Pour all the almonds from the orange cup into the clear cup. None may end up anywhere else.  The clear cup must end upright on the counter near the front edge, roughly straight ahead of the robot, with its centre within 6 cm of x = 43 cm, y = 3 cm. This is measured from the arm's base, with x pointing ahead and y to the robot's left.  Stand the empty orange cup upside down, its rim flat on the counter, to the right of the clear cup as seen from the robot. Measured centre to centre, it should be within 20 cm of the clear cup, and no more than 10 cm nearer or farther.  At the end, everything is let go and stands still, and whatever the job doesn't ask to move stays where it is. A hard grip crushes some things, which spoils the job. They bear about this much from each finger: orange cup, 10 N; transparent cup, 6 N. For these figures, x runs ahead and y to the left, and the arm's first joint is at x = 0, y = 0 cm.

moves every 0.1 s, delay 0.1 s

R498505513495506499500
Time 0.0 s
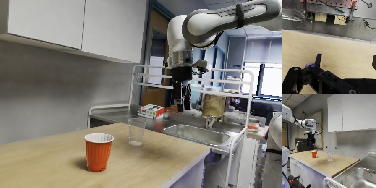C504 R543523425516598493452501412088e637445373

R495510526491512498500
R491516544484520496500
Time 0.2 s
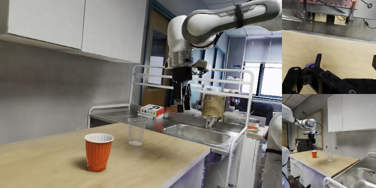C504 R543524425516598491451500413088e636444374

R486520558479527495500
R482521565475530494500
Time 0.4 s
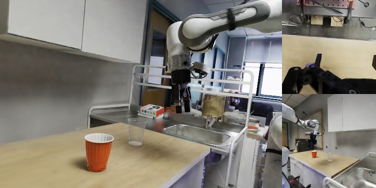C504 R543527433515597480440493420088e629442379

R481522567473532493500
R481520566473531492500
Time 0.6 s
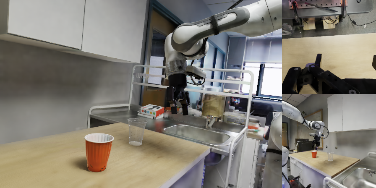C504 R542530440512594470431486429088e623441385

R480518564473531491500
R480516563473531491500
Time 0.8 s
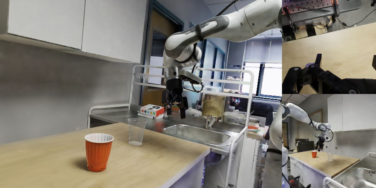C504 R541534449508589455421479443088e613441394

R480515563473530492500
R480515564473530492500
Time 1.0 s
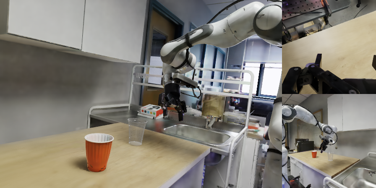C504 R539538457502582443412475460088e603444404

R481516565473530492500
R481516566473530492500
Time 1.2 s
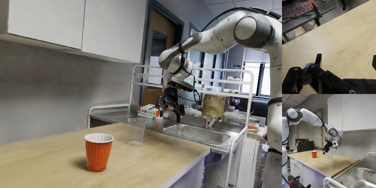C504 R536541467492572431405473483088e595450418

R482517567473529493500
R482517569473529493500
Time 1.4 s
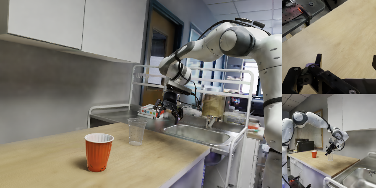C504 R535544474484565426404474497088e591455425

R483518570473529493500
R479520563473528493500
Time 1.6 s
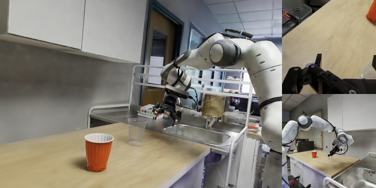C504 R532547483473556421404476516088e588463436

R476522555473528493500
R472523538474525494500
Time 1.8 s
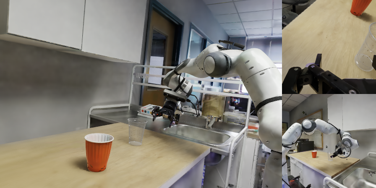C504 R530551492461546420408482535088e588472445

R468522524476523495500
R470516511480518496500
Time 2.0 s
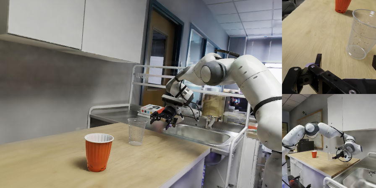C504 R525557498448535422415491552088e588480451

R473511504485514496500
R482503503491509497500
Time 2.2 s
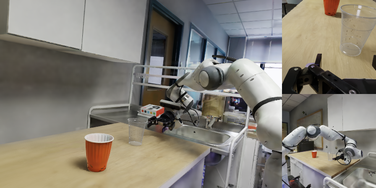C504 R522560499444530423418496558088e587483453

R489497503495506498500
R495493503497504499500
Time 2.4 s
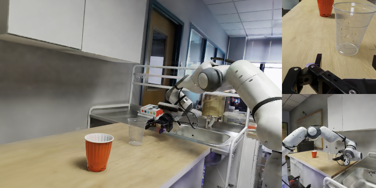C504 R519562499441527423420500561088e587485454

R497493504498504499500
R498493503498503500500
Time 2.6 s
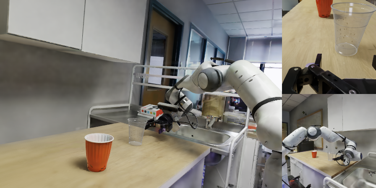C504 R519562499441527424421500561088e587485454

R498493503499503500500
R499494502
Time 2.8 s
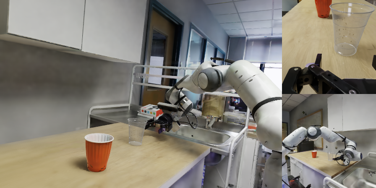C504 R519561499441527424421500562088e587485454

R499495501
R500495500
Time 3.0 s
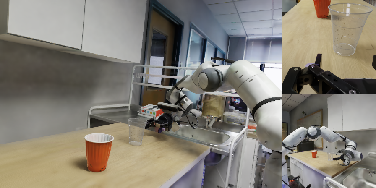C504 R519561500440526425422501563088e587484454

R500496499
R500498498
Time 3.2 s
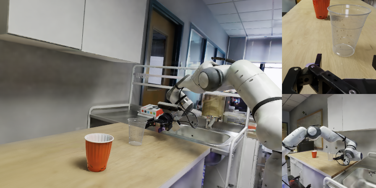C504 R519560500439526425422501563088e588484454

hold
hold
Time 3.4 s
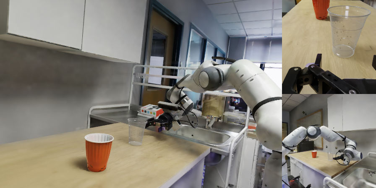C504 R518560500439526425423501563088e588483453

hold
hold
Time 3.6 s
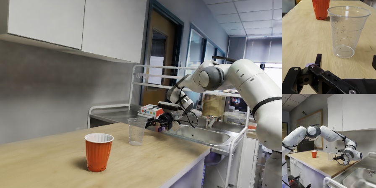C504 R518560500439526425423501563088e588483453

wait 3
R490506493
R480511487
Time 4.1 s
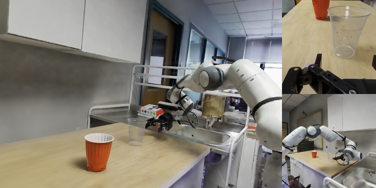C504 R518560500439526425423501564088e588483453

R471514479
R467514473
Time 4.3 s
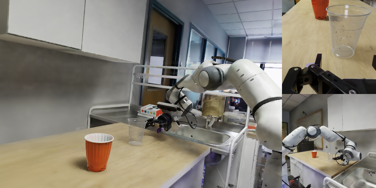C504 R516561498439526425423501564088e587483453

R468511471
R472507471
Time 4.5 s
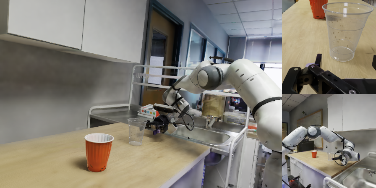C504 R511564495439526425422501563088e585483452

R478503473
R482500475
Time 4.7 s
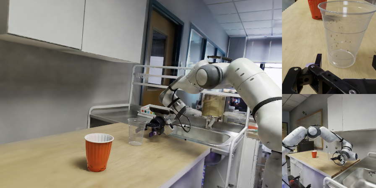C504 R506565490440526424422502563088e583482450

R485499477
R486499479
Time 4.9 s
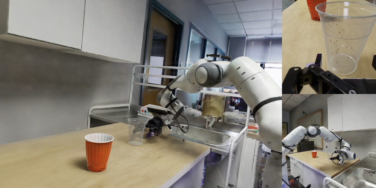C504 R503566487440526424422502563088e581480448

R488500481
R489500483
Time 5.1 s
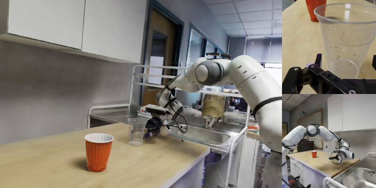C504 R500565483440526424422503563088e580479447

R491500486
R493500489
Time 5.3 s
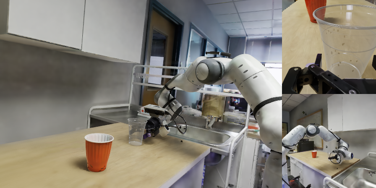C504 R498566481440526424422503563088e580478446

R496500493
R498500496
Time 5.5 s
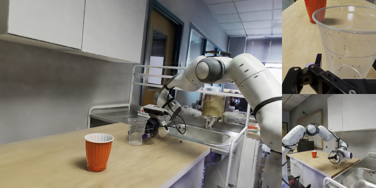C504 R497566480440526424422503563088e580477445

hold
hold
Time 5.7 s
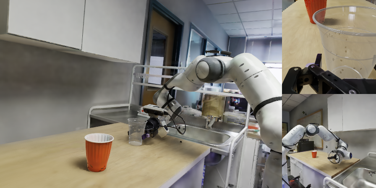C504 R497566479440526425422503563088e580477445

hold
hold
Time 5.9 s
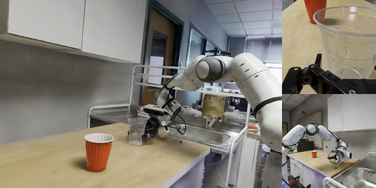C504 R497566479439526425422502563088e580476444

hold
hold
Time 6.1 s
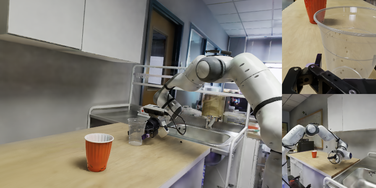C504 R497565479439526425423501563088e580476444

hold
hold
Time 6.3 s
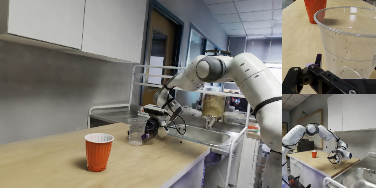C504 R497565479439526425422500563088e579476444

hold
hold
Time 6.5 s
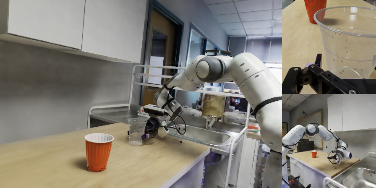C504 R497566479439526425422500563088e579476444

R500500501499500500492
R500499500499500500492
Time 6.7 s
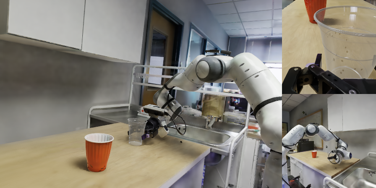C504 R497566479439526425423500563087e579476444

R500499500499500500494
hold
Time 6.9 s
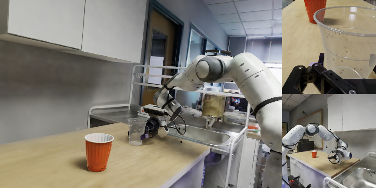C504 R497566479439526425423500563080e579476444

R500472500
R500445500
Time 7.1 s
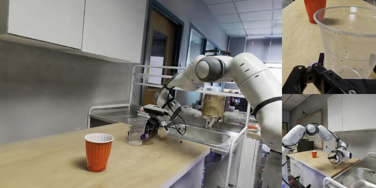C504 R497565479439526425423500563080e579476444

R501447500
R503459499
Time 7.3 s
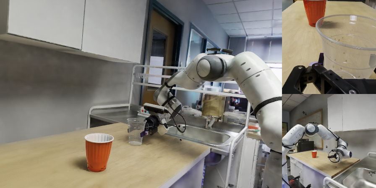C504 R496557480439526426423499563080e581473442

R504478497
R505494495498499498500
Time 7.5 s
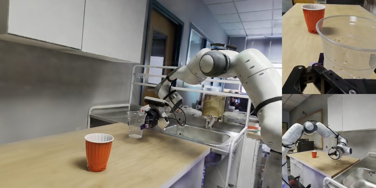C504 R496552480438526426423498564080e582471441

R505501495497499498500
R504502496497498498500
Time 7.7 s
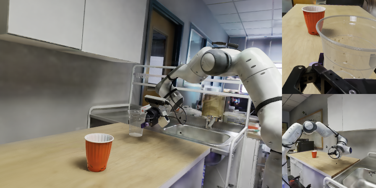C504 R496551480438526426423498564080e582470440

R503500497498498498500
hold
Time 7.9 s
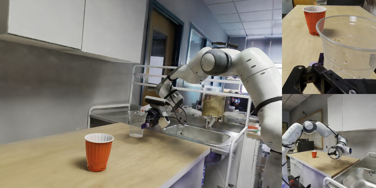C504 R496552479438526426423500564080e582470440

hold
R501500502
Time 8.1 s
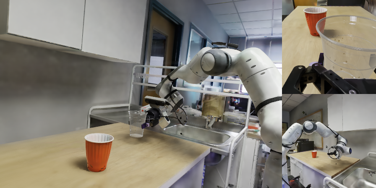C504 R497552479438525425423501564080e582470440

R500500502
R500500503
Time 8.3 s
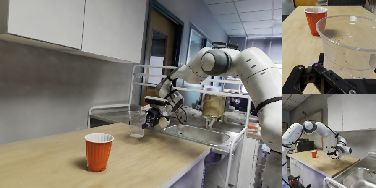C504 R497552478439526425423501563080e582470440

R500500503
R500501502
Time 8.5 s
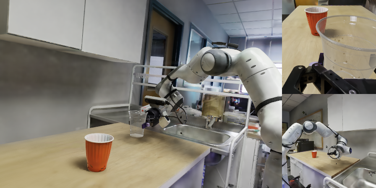C504 R497551479439526425422501563080e582470440

R500502502
R500502501
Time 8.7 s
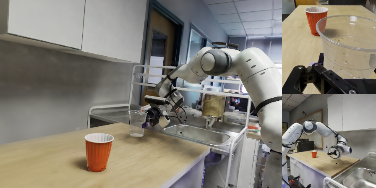C504 R497551479440526425422501563080e582470440

R500502501
hold
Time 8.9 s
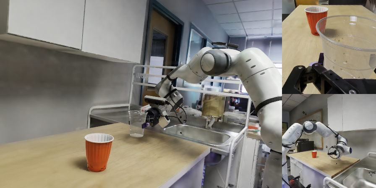C504 R497552479440526425422501563080e582470440

hold
hold
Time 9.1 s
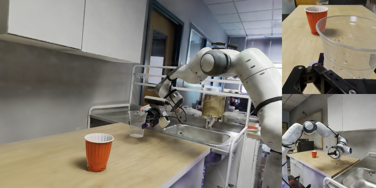C504 R497552479440526425422501563080e582470440

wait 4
R508501484500495500500
R516502469500489501500
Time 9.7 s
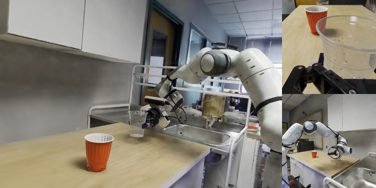C504 R497552479440526424422501562080e582470441

R527504450500483501500
R533505437500478501500
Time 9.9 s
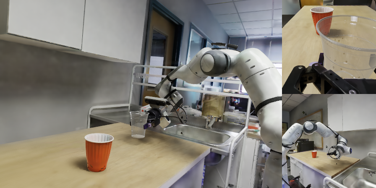C504 R500552475445525421418502558080e582470441

R535505431501477501500
R534503430501478502500
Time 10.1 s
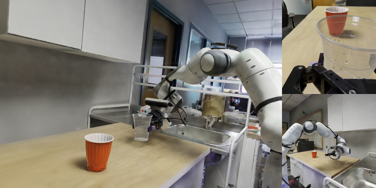C504 R505554467454525414412503548080e582470440

R532500434502480502500
R531499438502481503500
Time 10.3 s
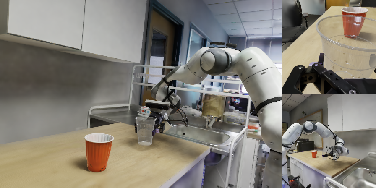C504 R509555458465524409407504537080e581469438

R528500446502484503500
R525502452501486503500
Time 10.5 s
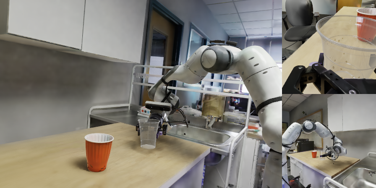C504 R514556448476524406403503525080e580467436

R520508463501490502500
R516513471501493502500
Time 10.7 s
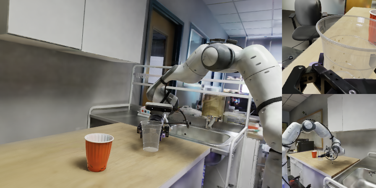C504 R516556444481524405402503520080e580466435

R511514480502496502500
R507514486502498503500
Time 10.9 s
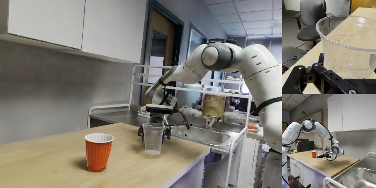C504 R518558441484523404401503517080e579466434

R504512491503499503500
R501510493503500502500
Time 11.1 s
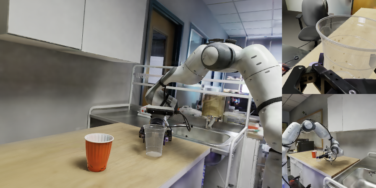C504 R519559440485522404401503516080e579466434

R500509494503500502500
R500508494503500502500
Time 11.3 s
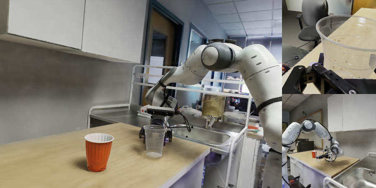C504 R519559439485522404401503516080e579466434

R500508494503500502500
R500508494503500502500
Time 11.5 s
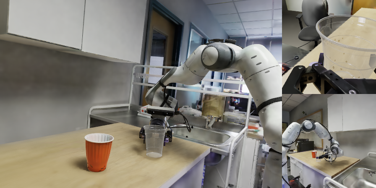C504 R519559439485522404401503516080e579466434

R500506494503500502500
R500502495
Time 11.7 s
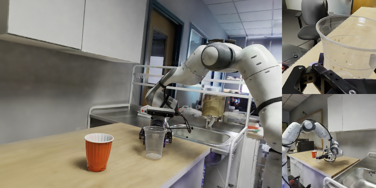C504 R519561439485523404401502516080e579466434

R500499497
R501497499
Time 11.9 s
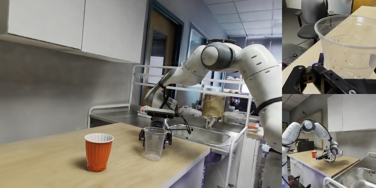C504 R519562438485524404401501516080e579466433

R501496500
R501496500
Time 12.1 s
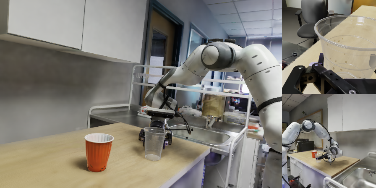C504 R519562438485525404401501516080e579466433

R501498500
hold
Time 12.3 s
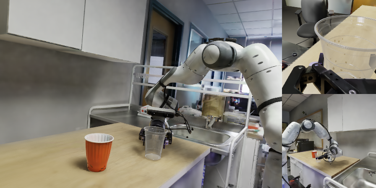C504 R519561438485525404401500516080e579465433

hold
hold
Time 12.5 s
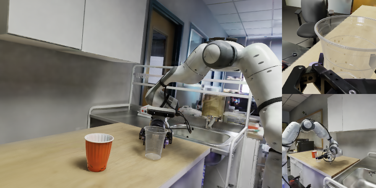C504 R519561438485525404401500516080e579465432

hold
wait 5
R500500502499500499508
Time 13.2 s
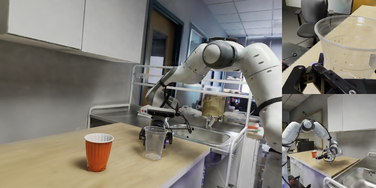C504 R519561438485525404401500516080e579464432

R500500502499500499508
R502496518499500499506
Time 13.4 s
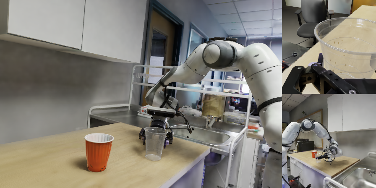C504 R519561438485525404401500516085e580465432

R504492535
R499487559
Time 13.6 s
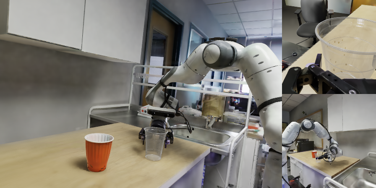C504 R519561439484526405401500516088e580465433

R494484576
R468490572
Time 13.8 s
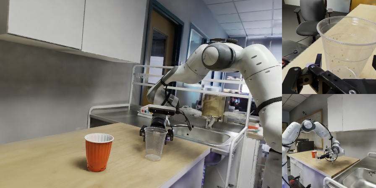C504 R520558450483527405402500518088e580468437

R445498561498498499500
R422506532497497499500
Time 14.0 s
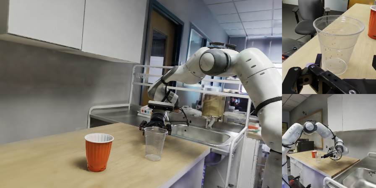C504 R518556458482528406402500519088e580472440

R408510508496496499500
R413511476496495499500
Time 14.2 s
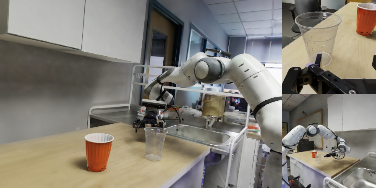C504 R507557464481528406402500520088e576480445

R422509454497496499500
R436507436498497500500
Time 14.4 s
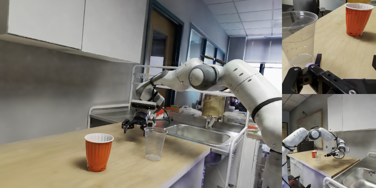C504 R495558461483526405402501518088e571486446

R445504427
R455501426
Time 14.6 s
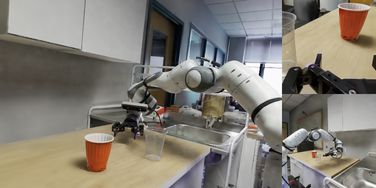C504 R485561452486526405401500515088e567488443

R463498428
R474495441
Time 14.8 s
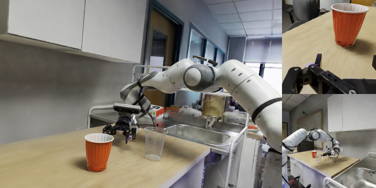C504 R477562441487526404401500513088e563487439

R481493453500503499500
R490492471500504499500
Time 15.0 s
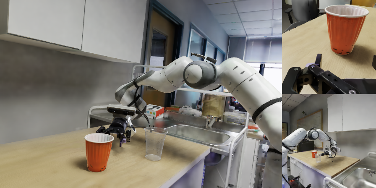C504 R473563432488526404401500513088e562485436

R496492484499504499500
R499492492498504499500
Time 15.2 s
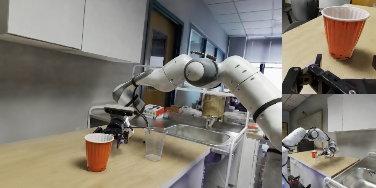C504 R471563428488527405401500513088e561483434

R499493495498503499500
R498494496498503499500
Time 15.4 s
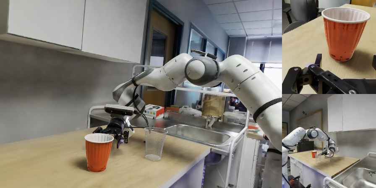C504 R471562428487527405401500513088e561482433

R497494496498503499500
R498495497
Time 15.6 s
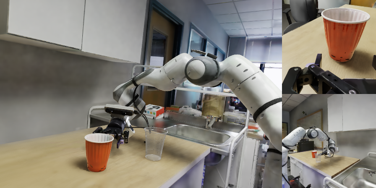C504 R471562428487527405401500514088e562482433

R499496497
R500497498
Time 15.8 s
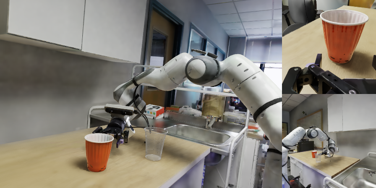C504 R471561427485526404401501515088e562481433

hold
hold
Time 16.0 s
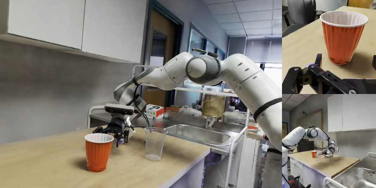C504 R471561427485526405401501516088e562480433

hold
hold
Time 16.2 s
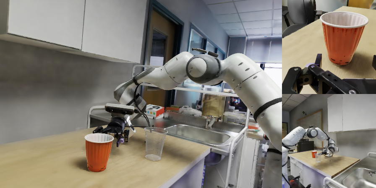C504 R471560427485526405401501516088e562480433

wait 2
R498505490
R497510479
R496512470
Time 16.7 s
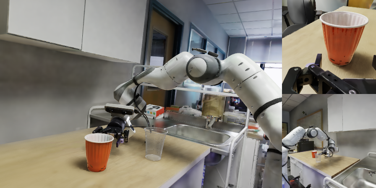C504 R470561426485525405401501516088e562480432

R497512465
R497509465
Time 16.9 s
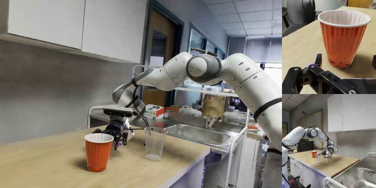C504 R469563422485525404401502517088e562480431

R498506468
R499503472502499502500
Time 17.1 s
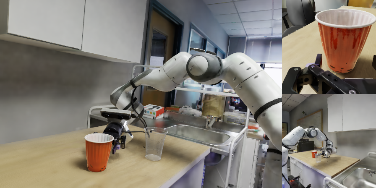C504 R468565415485525404401504516088e561479429

R500501476502499503500
R501500479502500503500
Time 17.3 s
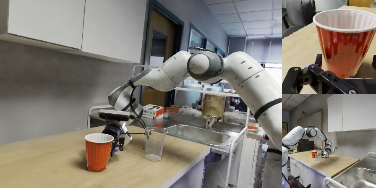C504 R467565412485525404401504516088e560478428

R501500482501500503500
R501501485501500503500
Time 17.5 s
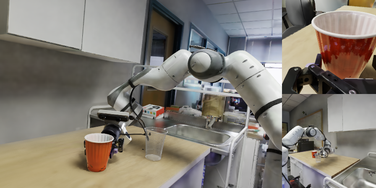C504 R467565409485525404401504516088e560477427

R501501487501499503500
R501501492501499503500
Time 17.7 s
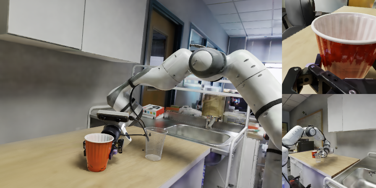C504 R467565407485525404401504516088e560476426

R501501495501499503500
R501500498501499503500
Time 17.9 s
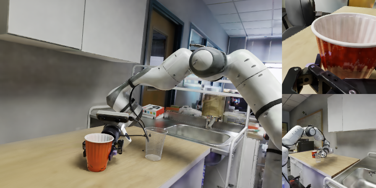C504 R467565405485525404401504516088e560475425

R501500499501500503500
hold
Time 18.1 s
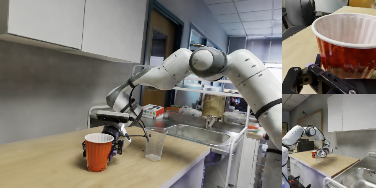C504 R467565405485525404401502516088e561475425

hold
hold
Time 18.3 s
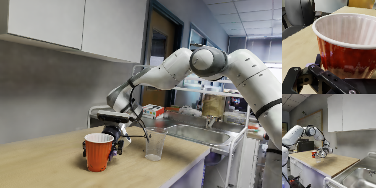C504 R467565405485525404401501516088e561475425

hold
hold
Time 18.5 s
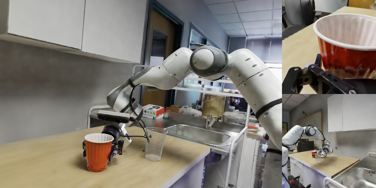C504 R467565405485525405401501516088e561475425

hold
hold
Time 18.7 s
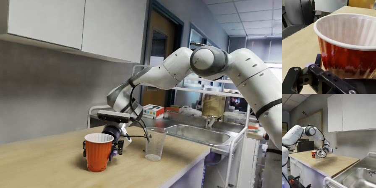C504 R467565405485526405401501516088e561475425

hold
R500500501500500500495
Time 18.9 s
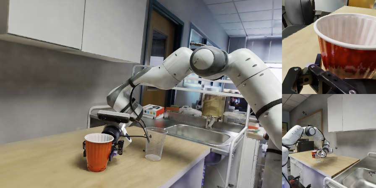C504 R467565405484526405401501516088e561475425

R500500500500499500495
hold
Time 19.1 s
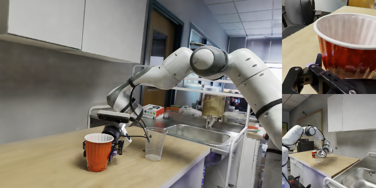C504 R467565405484526405401501516085e561475425

hold
R500450500
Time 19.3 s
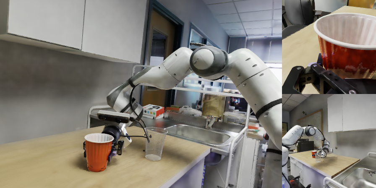C504 R467565405485526405401501516083e561474424

R500400501
R501404501
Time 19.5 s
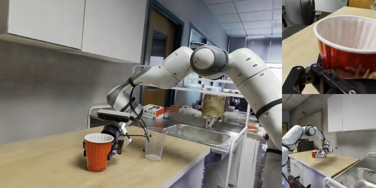C504 R467562405485525405401500516083e562473424

R503427502
R506463501
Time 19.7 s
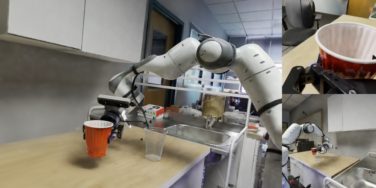C504 R465546405484527405401498516083e566467421

R508491500498500496500
R508504500497500496500
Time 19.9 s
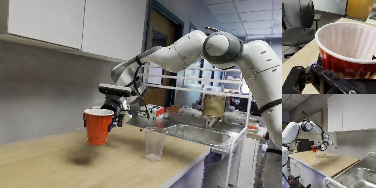C504 R465539405484528405401497516083e568463419

R506505501497500496500
R503501502497499497500
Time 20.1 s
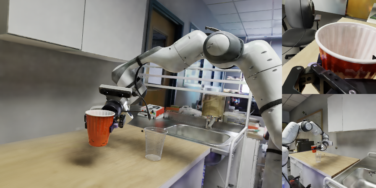C504 R467541405484528405401499516083e569463419

R500498502
R498496502
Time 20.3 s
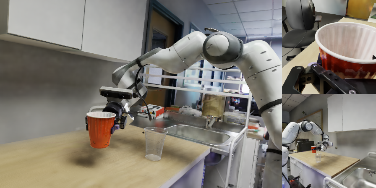C504 R468541405484526405401501516083e569464419

R497496501
R496497500
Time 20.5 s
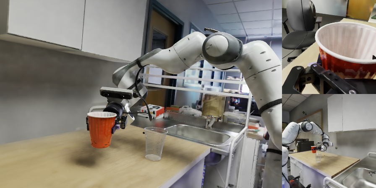C504 R468541405485526405401502516083e569464420

R497498500
hold
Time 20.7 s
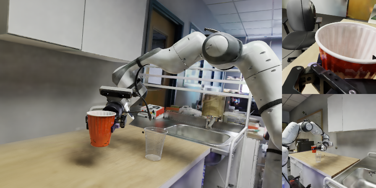C504 R467540405485525404401501516083e569464420

hold
R501502501
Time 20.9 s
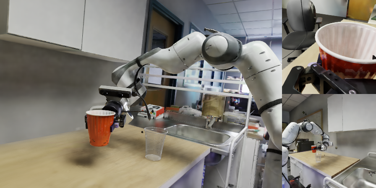C504 R467540405485525404401501516083e568464420

R501502501
R501501500
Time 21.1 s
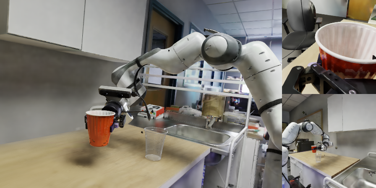C504 R467540405485525404401501516083e568465420

hold
hold
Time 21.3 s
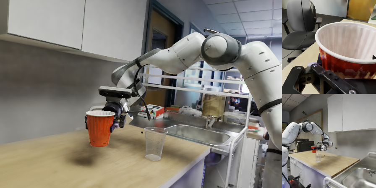C504 R467540405485525404401502516083e568465420

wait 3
R504496512503502508500
R507491524504503515500
R511485541507506525500
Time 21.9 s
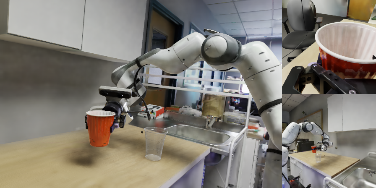C504 R467540406485526405401499515083e568465421

R515479554509508532500
R519476559511509537500
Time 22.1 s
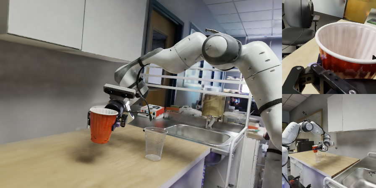C504 R468538412481526405402487516083e570464422

R520475559511510539500
R521477554511511540500
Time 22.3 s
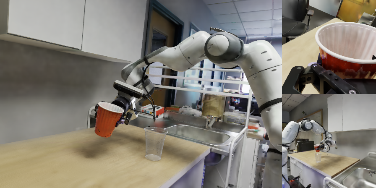C504 R471535423473527408407469518083e574462423

R522480550511511540500
R527488545511511540500
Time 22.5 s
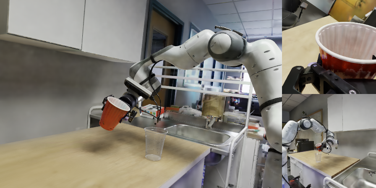C504 R475531434462526411418447519083e579459424

R531493542511511541500
R534500535510511538500
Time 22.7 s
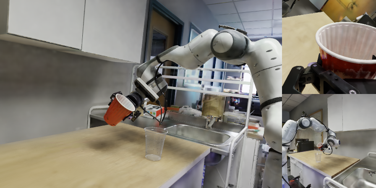C504 R478530440456524413427435519083e582458425

R536503530509510536500
R532503520507509530500
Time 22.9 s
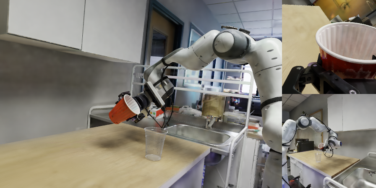C504 R483531446449520416440422518083e585457426

R527502513505508524500
R517499504504506516500
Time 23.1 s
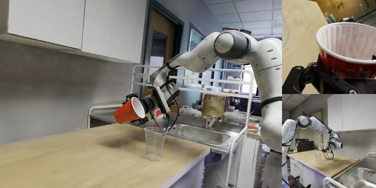C504 R488532450444515419452414517083e587457428

R508496499503504510500
R503494496502503507500
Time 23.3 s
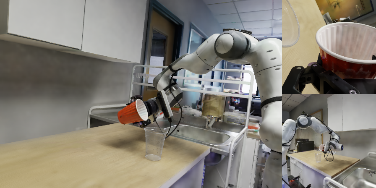C504 R491533452442513420458411516083e588457428

R500493495501503505500
R500493496501503504500
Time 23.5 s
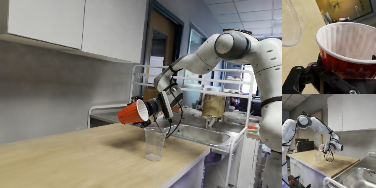C504 R491533452442512420460410515083e588457428

R500494496501504504500
R501496496501503503500
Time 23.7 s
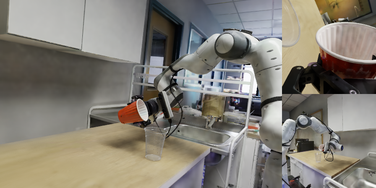C504 R491532451441511420461409516083e589457428

R501498497501503501500
hold
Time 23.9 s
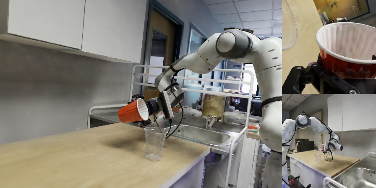C504 R491531450440510421463408516083e589456427

R499502501
R498503502
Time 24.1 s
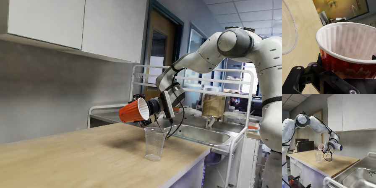C504 R492531450439510421464408516083e590455426

R497503502
R498503502
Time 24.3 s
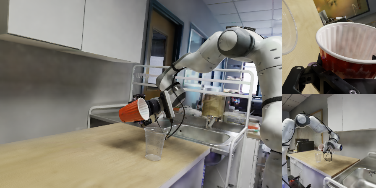C504 R491531450439511422463408516083e590455426

R498502501
R499501501
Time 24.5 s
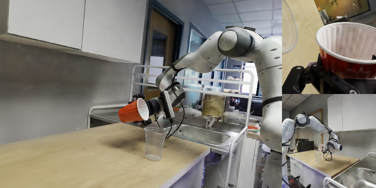C504 R491531450439511422463408516083e590455425

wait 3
R503499499503499508500
R507497497507499517500
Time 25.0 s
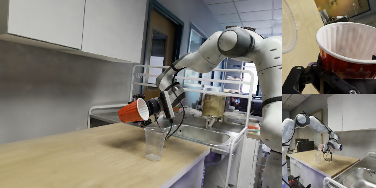C504 R491531450439511422464408515083e590455425

R512496494510499525500
R518494492511499529500
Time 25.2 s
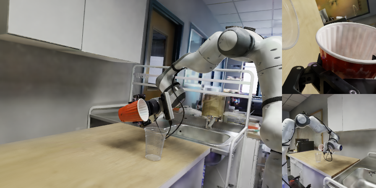C504 R491532450438510422471405511083e590455425

R520492492509499528500
R520490494508500527500
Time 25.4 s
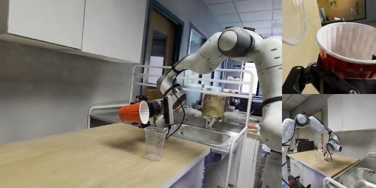C504 R492532449437507422484401504083e590455426

R517489495507500522500
R514488495505500518500
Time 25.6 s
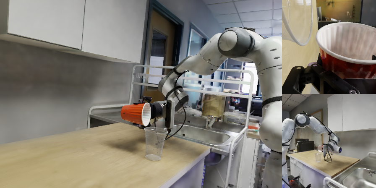C504 R494532448437504423496400499083e591455426

R512488495504499515500
R511487495503499513500
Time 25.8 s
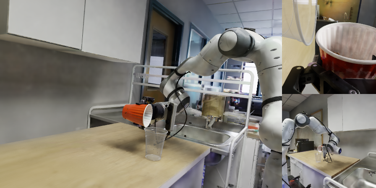C504 R496532448436501423504400495083e591455426

R511488495503499512500
R511489496503499511500
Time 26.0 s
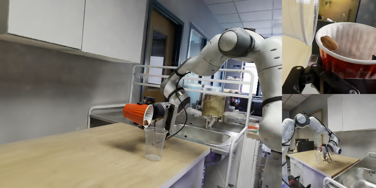C504 R496531448436500423509401493083e591455426

R511489496502499511500
R511488496502499511500
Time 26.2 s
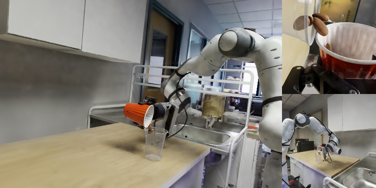C504 R497531447436499423513401490083e592455426

R511488496502499511500
R512488496502499511500
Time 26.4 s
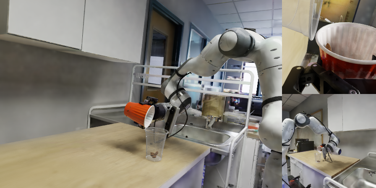C504 R498530447437498423517402488083e592455426

R513488495502499511500
R514488495502499511500
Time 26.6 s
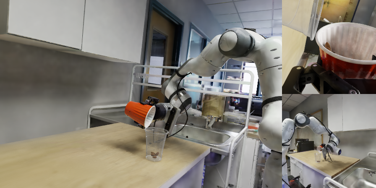C504 R498530447437497422521403487083e592455427

R515488494502499512500
R517488493503499513500
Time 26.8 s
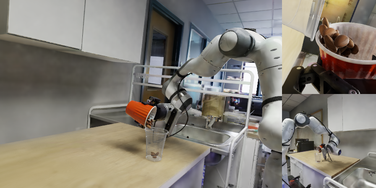C504 R499529446437495422526405485083e592455427

R520488492504499514500
R522488491504499515500
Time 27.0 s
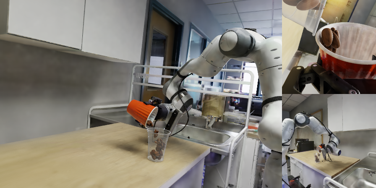C504 R501528446438493422533407482083e593454427

R524488490505499517500
R525488489506499518500
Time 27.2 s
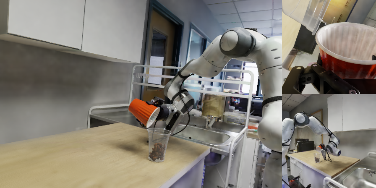C504 R503527445438490422539410480083e593454426

R526489489508499521500
R526489488510498523500
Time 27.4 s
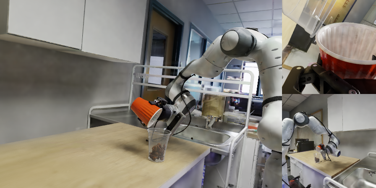C504 R505526444438488422547415476083e594454426

R527490488511498526500
R528490488512498527500
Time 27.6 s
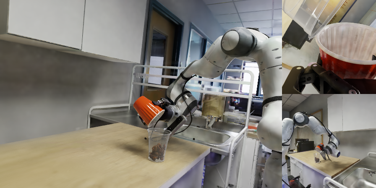C504 R507526443439486422554421472083e595454426

R527492489511498527500
R525494490510497525500
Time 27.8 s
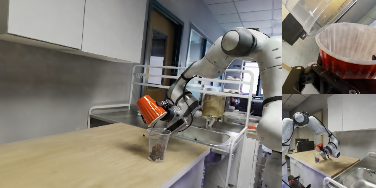C504 R510525441441483421564430467083e595454427

R520495492507497518500
R515497494504497511500
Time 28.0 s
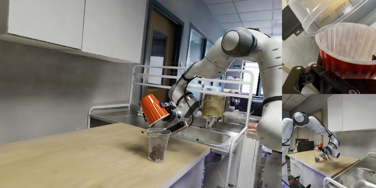C504 R512524440443481420571440463083e595454427

R511498496502497506500
R510498497500497504500
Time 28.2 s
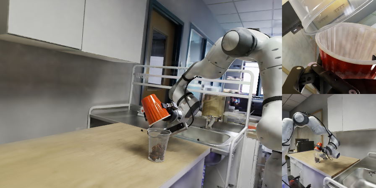C504 R513524440444481420574444462083e596454427

R510498497500497503500
R510498497500497503500
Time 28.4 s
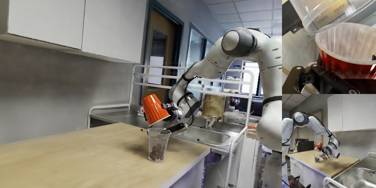C504 R513524440444481419574445462083e596454427

R508498499499497502500
R505499500
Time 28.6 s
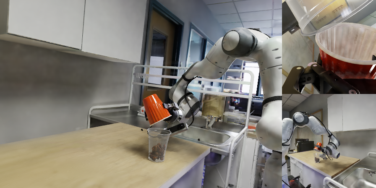C504 R514523439445480419575446463083e596454427

R502500500
hold
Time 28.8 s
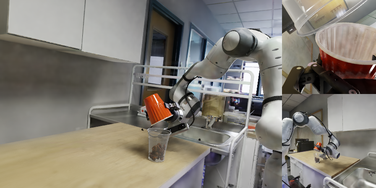C504 R515523439446479418576446464083e596454427

hold
R499501501
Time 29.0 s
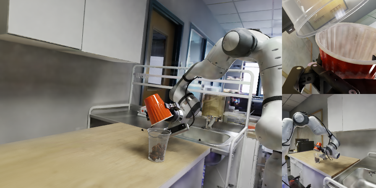C504 R516523439446479418576446464083e596454428

R499500502
R499500502
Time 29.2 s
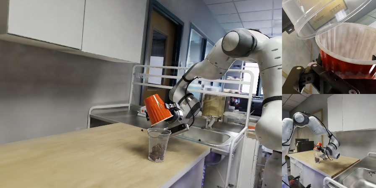C504 R515523439447479418576446464083e596454428

R499500502
hold
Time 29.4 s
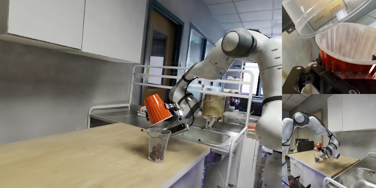C504 R515523439447479418576446464083e596454428

hold
hold
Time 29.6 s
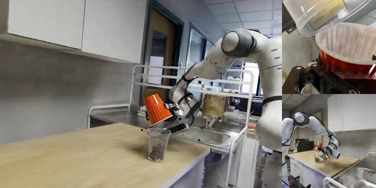C504 R515523439447479418576446464083e596454428

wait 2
R507497518505500502500
R513495536510501503500
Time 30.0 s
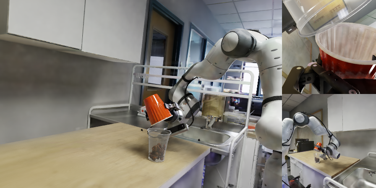C504 R515523439447479418576446464083e596455428

R522495561518501506500
R529496580524502509500
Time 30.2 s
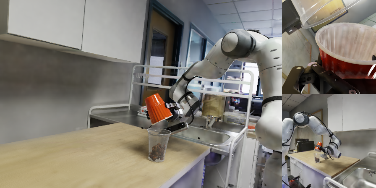C504 R517523444447483417577449462083e597455429

R529511581528502511500
R526526575531501512500
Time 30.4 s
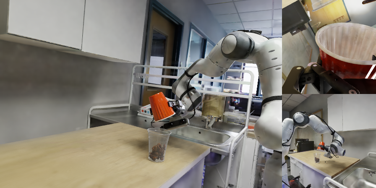C504 R522522455446492416578458454083e598456432

R516545552530500512500
R506560534529499512500
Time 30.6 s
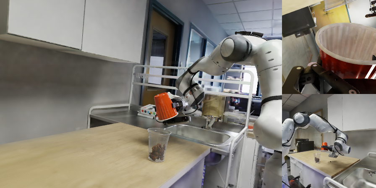C504 R528525465446502416579469448083e600458435

R496566515525500510500
R492565503522500509500
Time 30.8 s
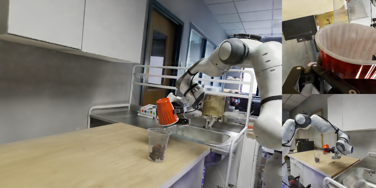C504 R530533470445511417581481444083e599460437

R491557497517500507500
R492550494514501505500
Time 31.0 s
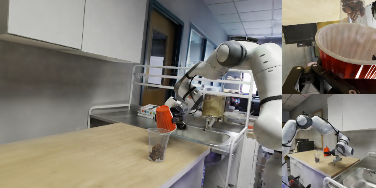C504 R529545471445518418582492443083e598462439

R495541496510501503500
R498535499508501502500
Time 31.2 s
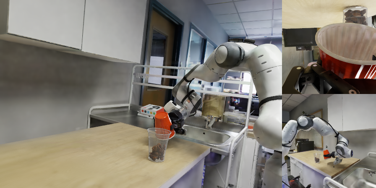C504 R529550471445520419582495443083e597463440

R500527501506502501500
R500522503504502501500
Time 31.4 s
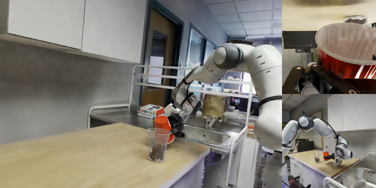C504 R529555471445522419582497443083e596464441

R499514502503502501500
R499509502503502500500
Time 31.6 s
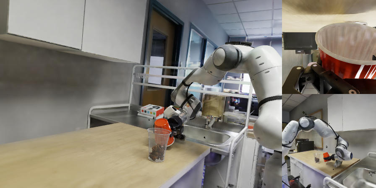C504 R529557471445522419582498443083e596465442

R499505502503502500500
R498503503503502500500
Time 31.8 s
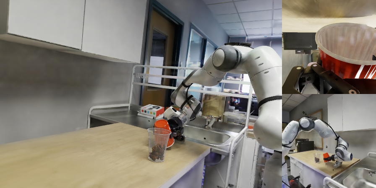C504 R529558471445522419582498443083e596465442

R498503502503502500500
R498503502503502500500
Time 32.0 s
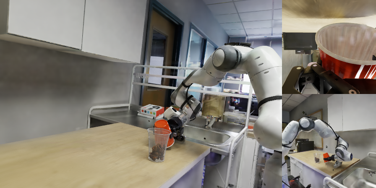C504 R529558471445522419582498443083e596465442

R499502501
hold
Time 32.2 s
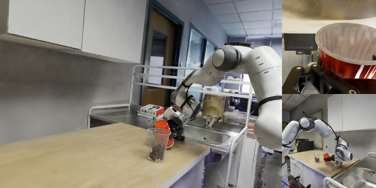C504 R529559472445523420582499443083e596465442

hold
R499498498
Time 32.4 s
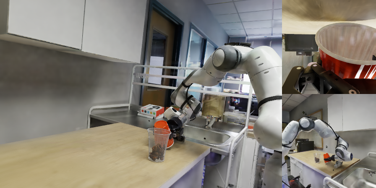C504 R529560472444524420582499443083e596465442

R500497498
R499497498
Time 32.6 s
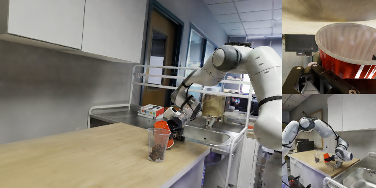C504 R529560472444524421582499442083e596465442

R499497499
R499498499
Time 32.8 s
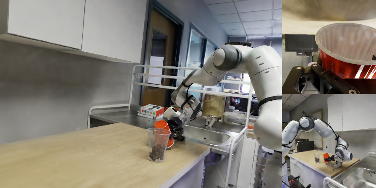C504 R529559471444524421582500442083e596465442

hold
hold
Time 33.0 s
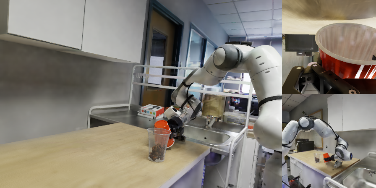C504 R529559471444524421582500442083e596464441

hold
hold
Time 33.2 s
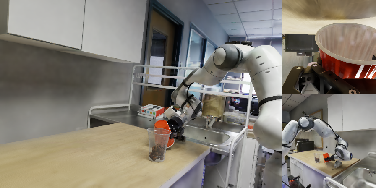C504 R529559471444524421582500442083e596464441

R498500501500500500505
R499500501500500500505
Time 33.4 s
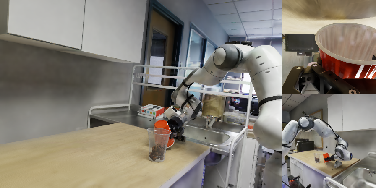C504 R529559471444524421581500442084e596464441

R507497513
R515493525
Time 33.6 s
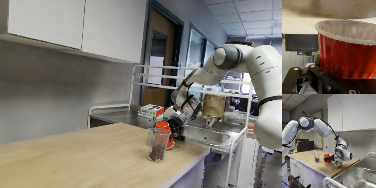C504 R529559471444524421581500442088e596464441

R526481543
R537469556
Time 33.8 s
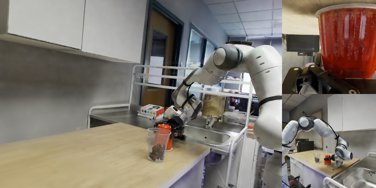C504 R530558474443525422581501441088e597464442

R537466553498498499500
R534469544497497498500
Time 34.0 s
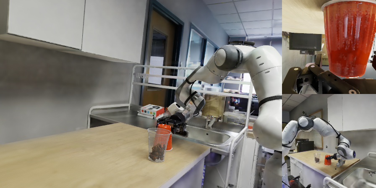C504 R534553481441525423580503440088e599465443

R522482527496496498500
R512494513496495497500
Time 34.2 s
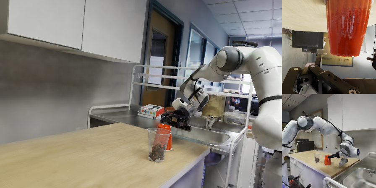C504 R539547488440525424579503438088e601465444

R507503505496494497500
R505506502496495497500
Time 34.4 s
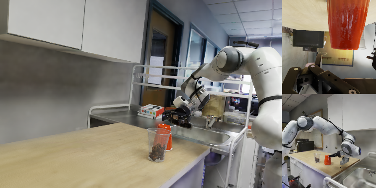C504 R540545490440525424579503439088e602466445

R505505501496495497500
R505504501497495497500
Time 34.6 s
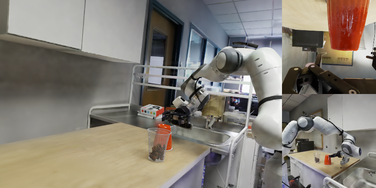C504 R540546489440525424579503439088e602467445

R504502502498496498500
R503501503
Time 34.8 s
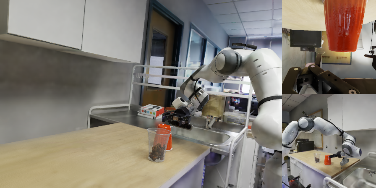C504 R541547489442524422581500441088e602468446

R502499503
R501498502
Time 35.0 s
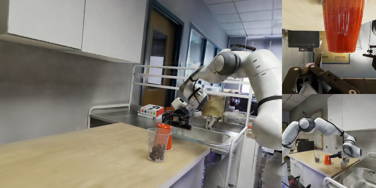C504 R541547490444524421582499442088e601469448

R501498501
R501498500
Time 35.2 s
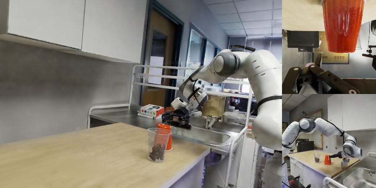C504 R541547490444524420582499443088e601470448

hold
hold
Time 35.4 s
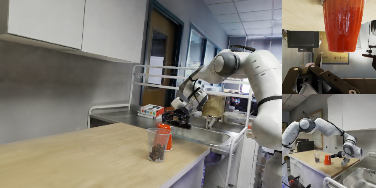C504 R541547490444524421582499443088e601470448

hold
hold
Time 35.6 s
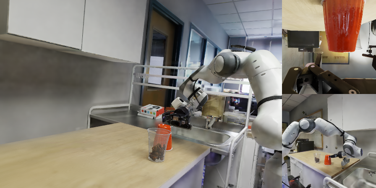C504 R541547490444524421582499442088e601470448

R500499498
R500500498
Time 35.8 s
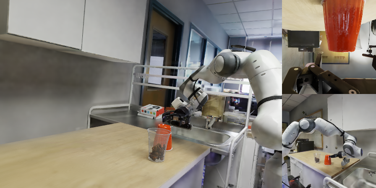C504 R541547490444524421582499442088e602470448

hold
hold
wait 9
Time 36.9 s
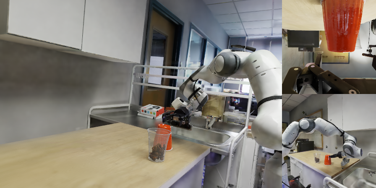C504 R542547490444524421582499442088e602469448

hold
hold
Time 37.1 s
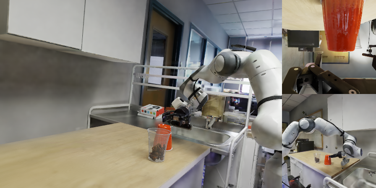C504 R542546490444524421582499442088e602469448

done
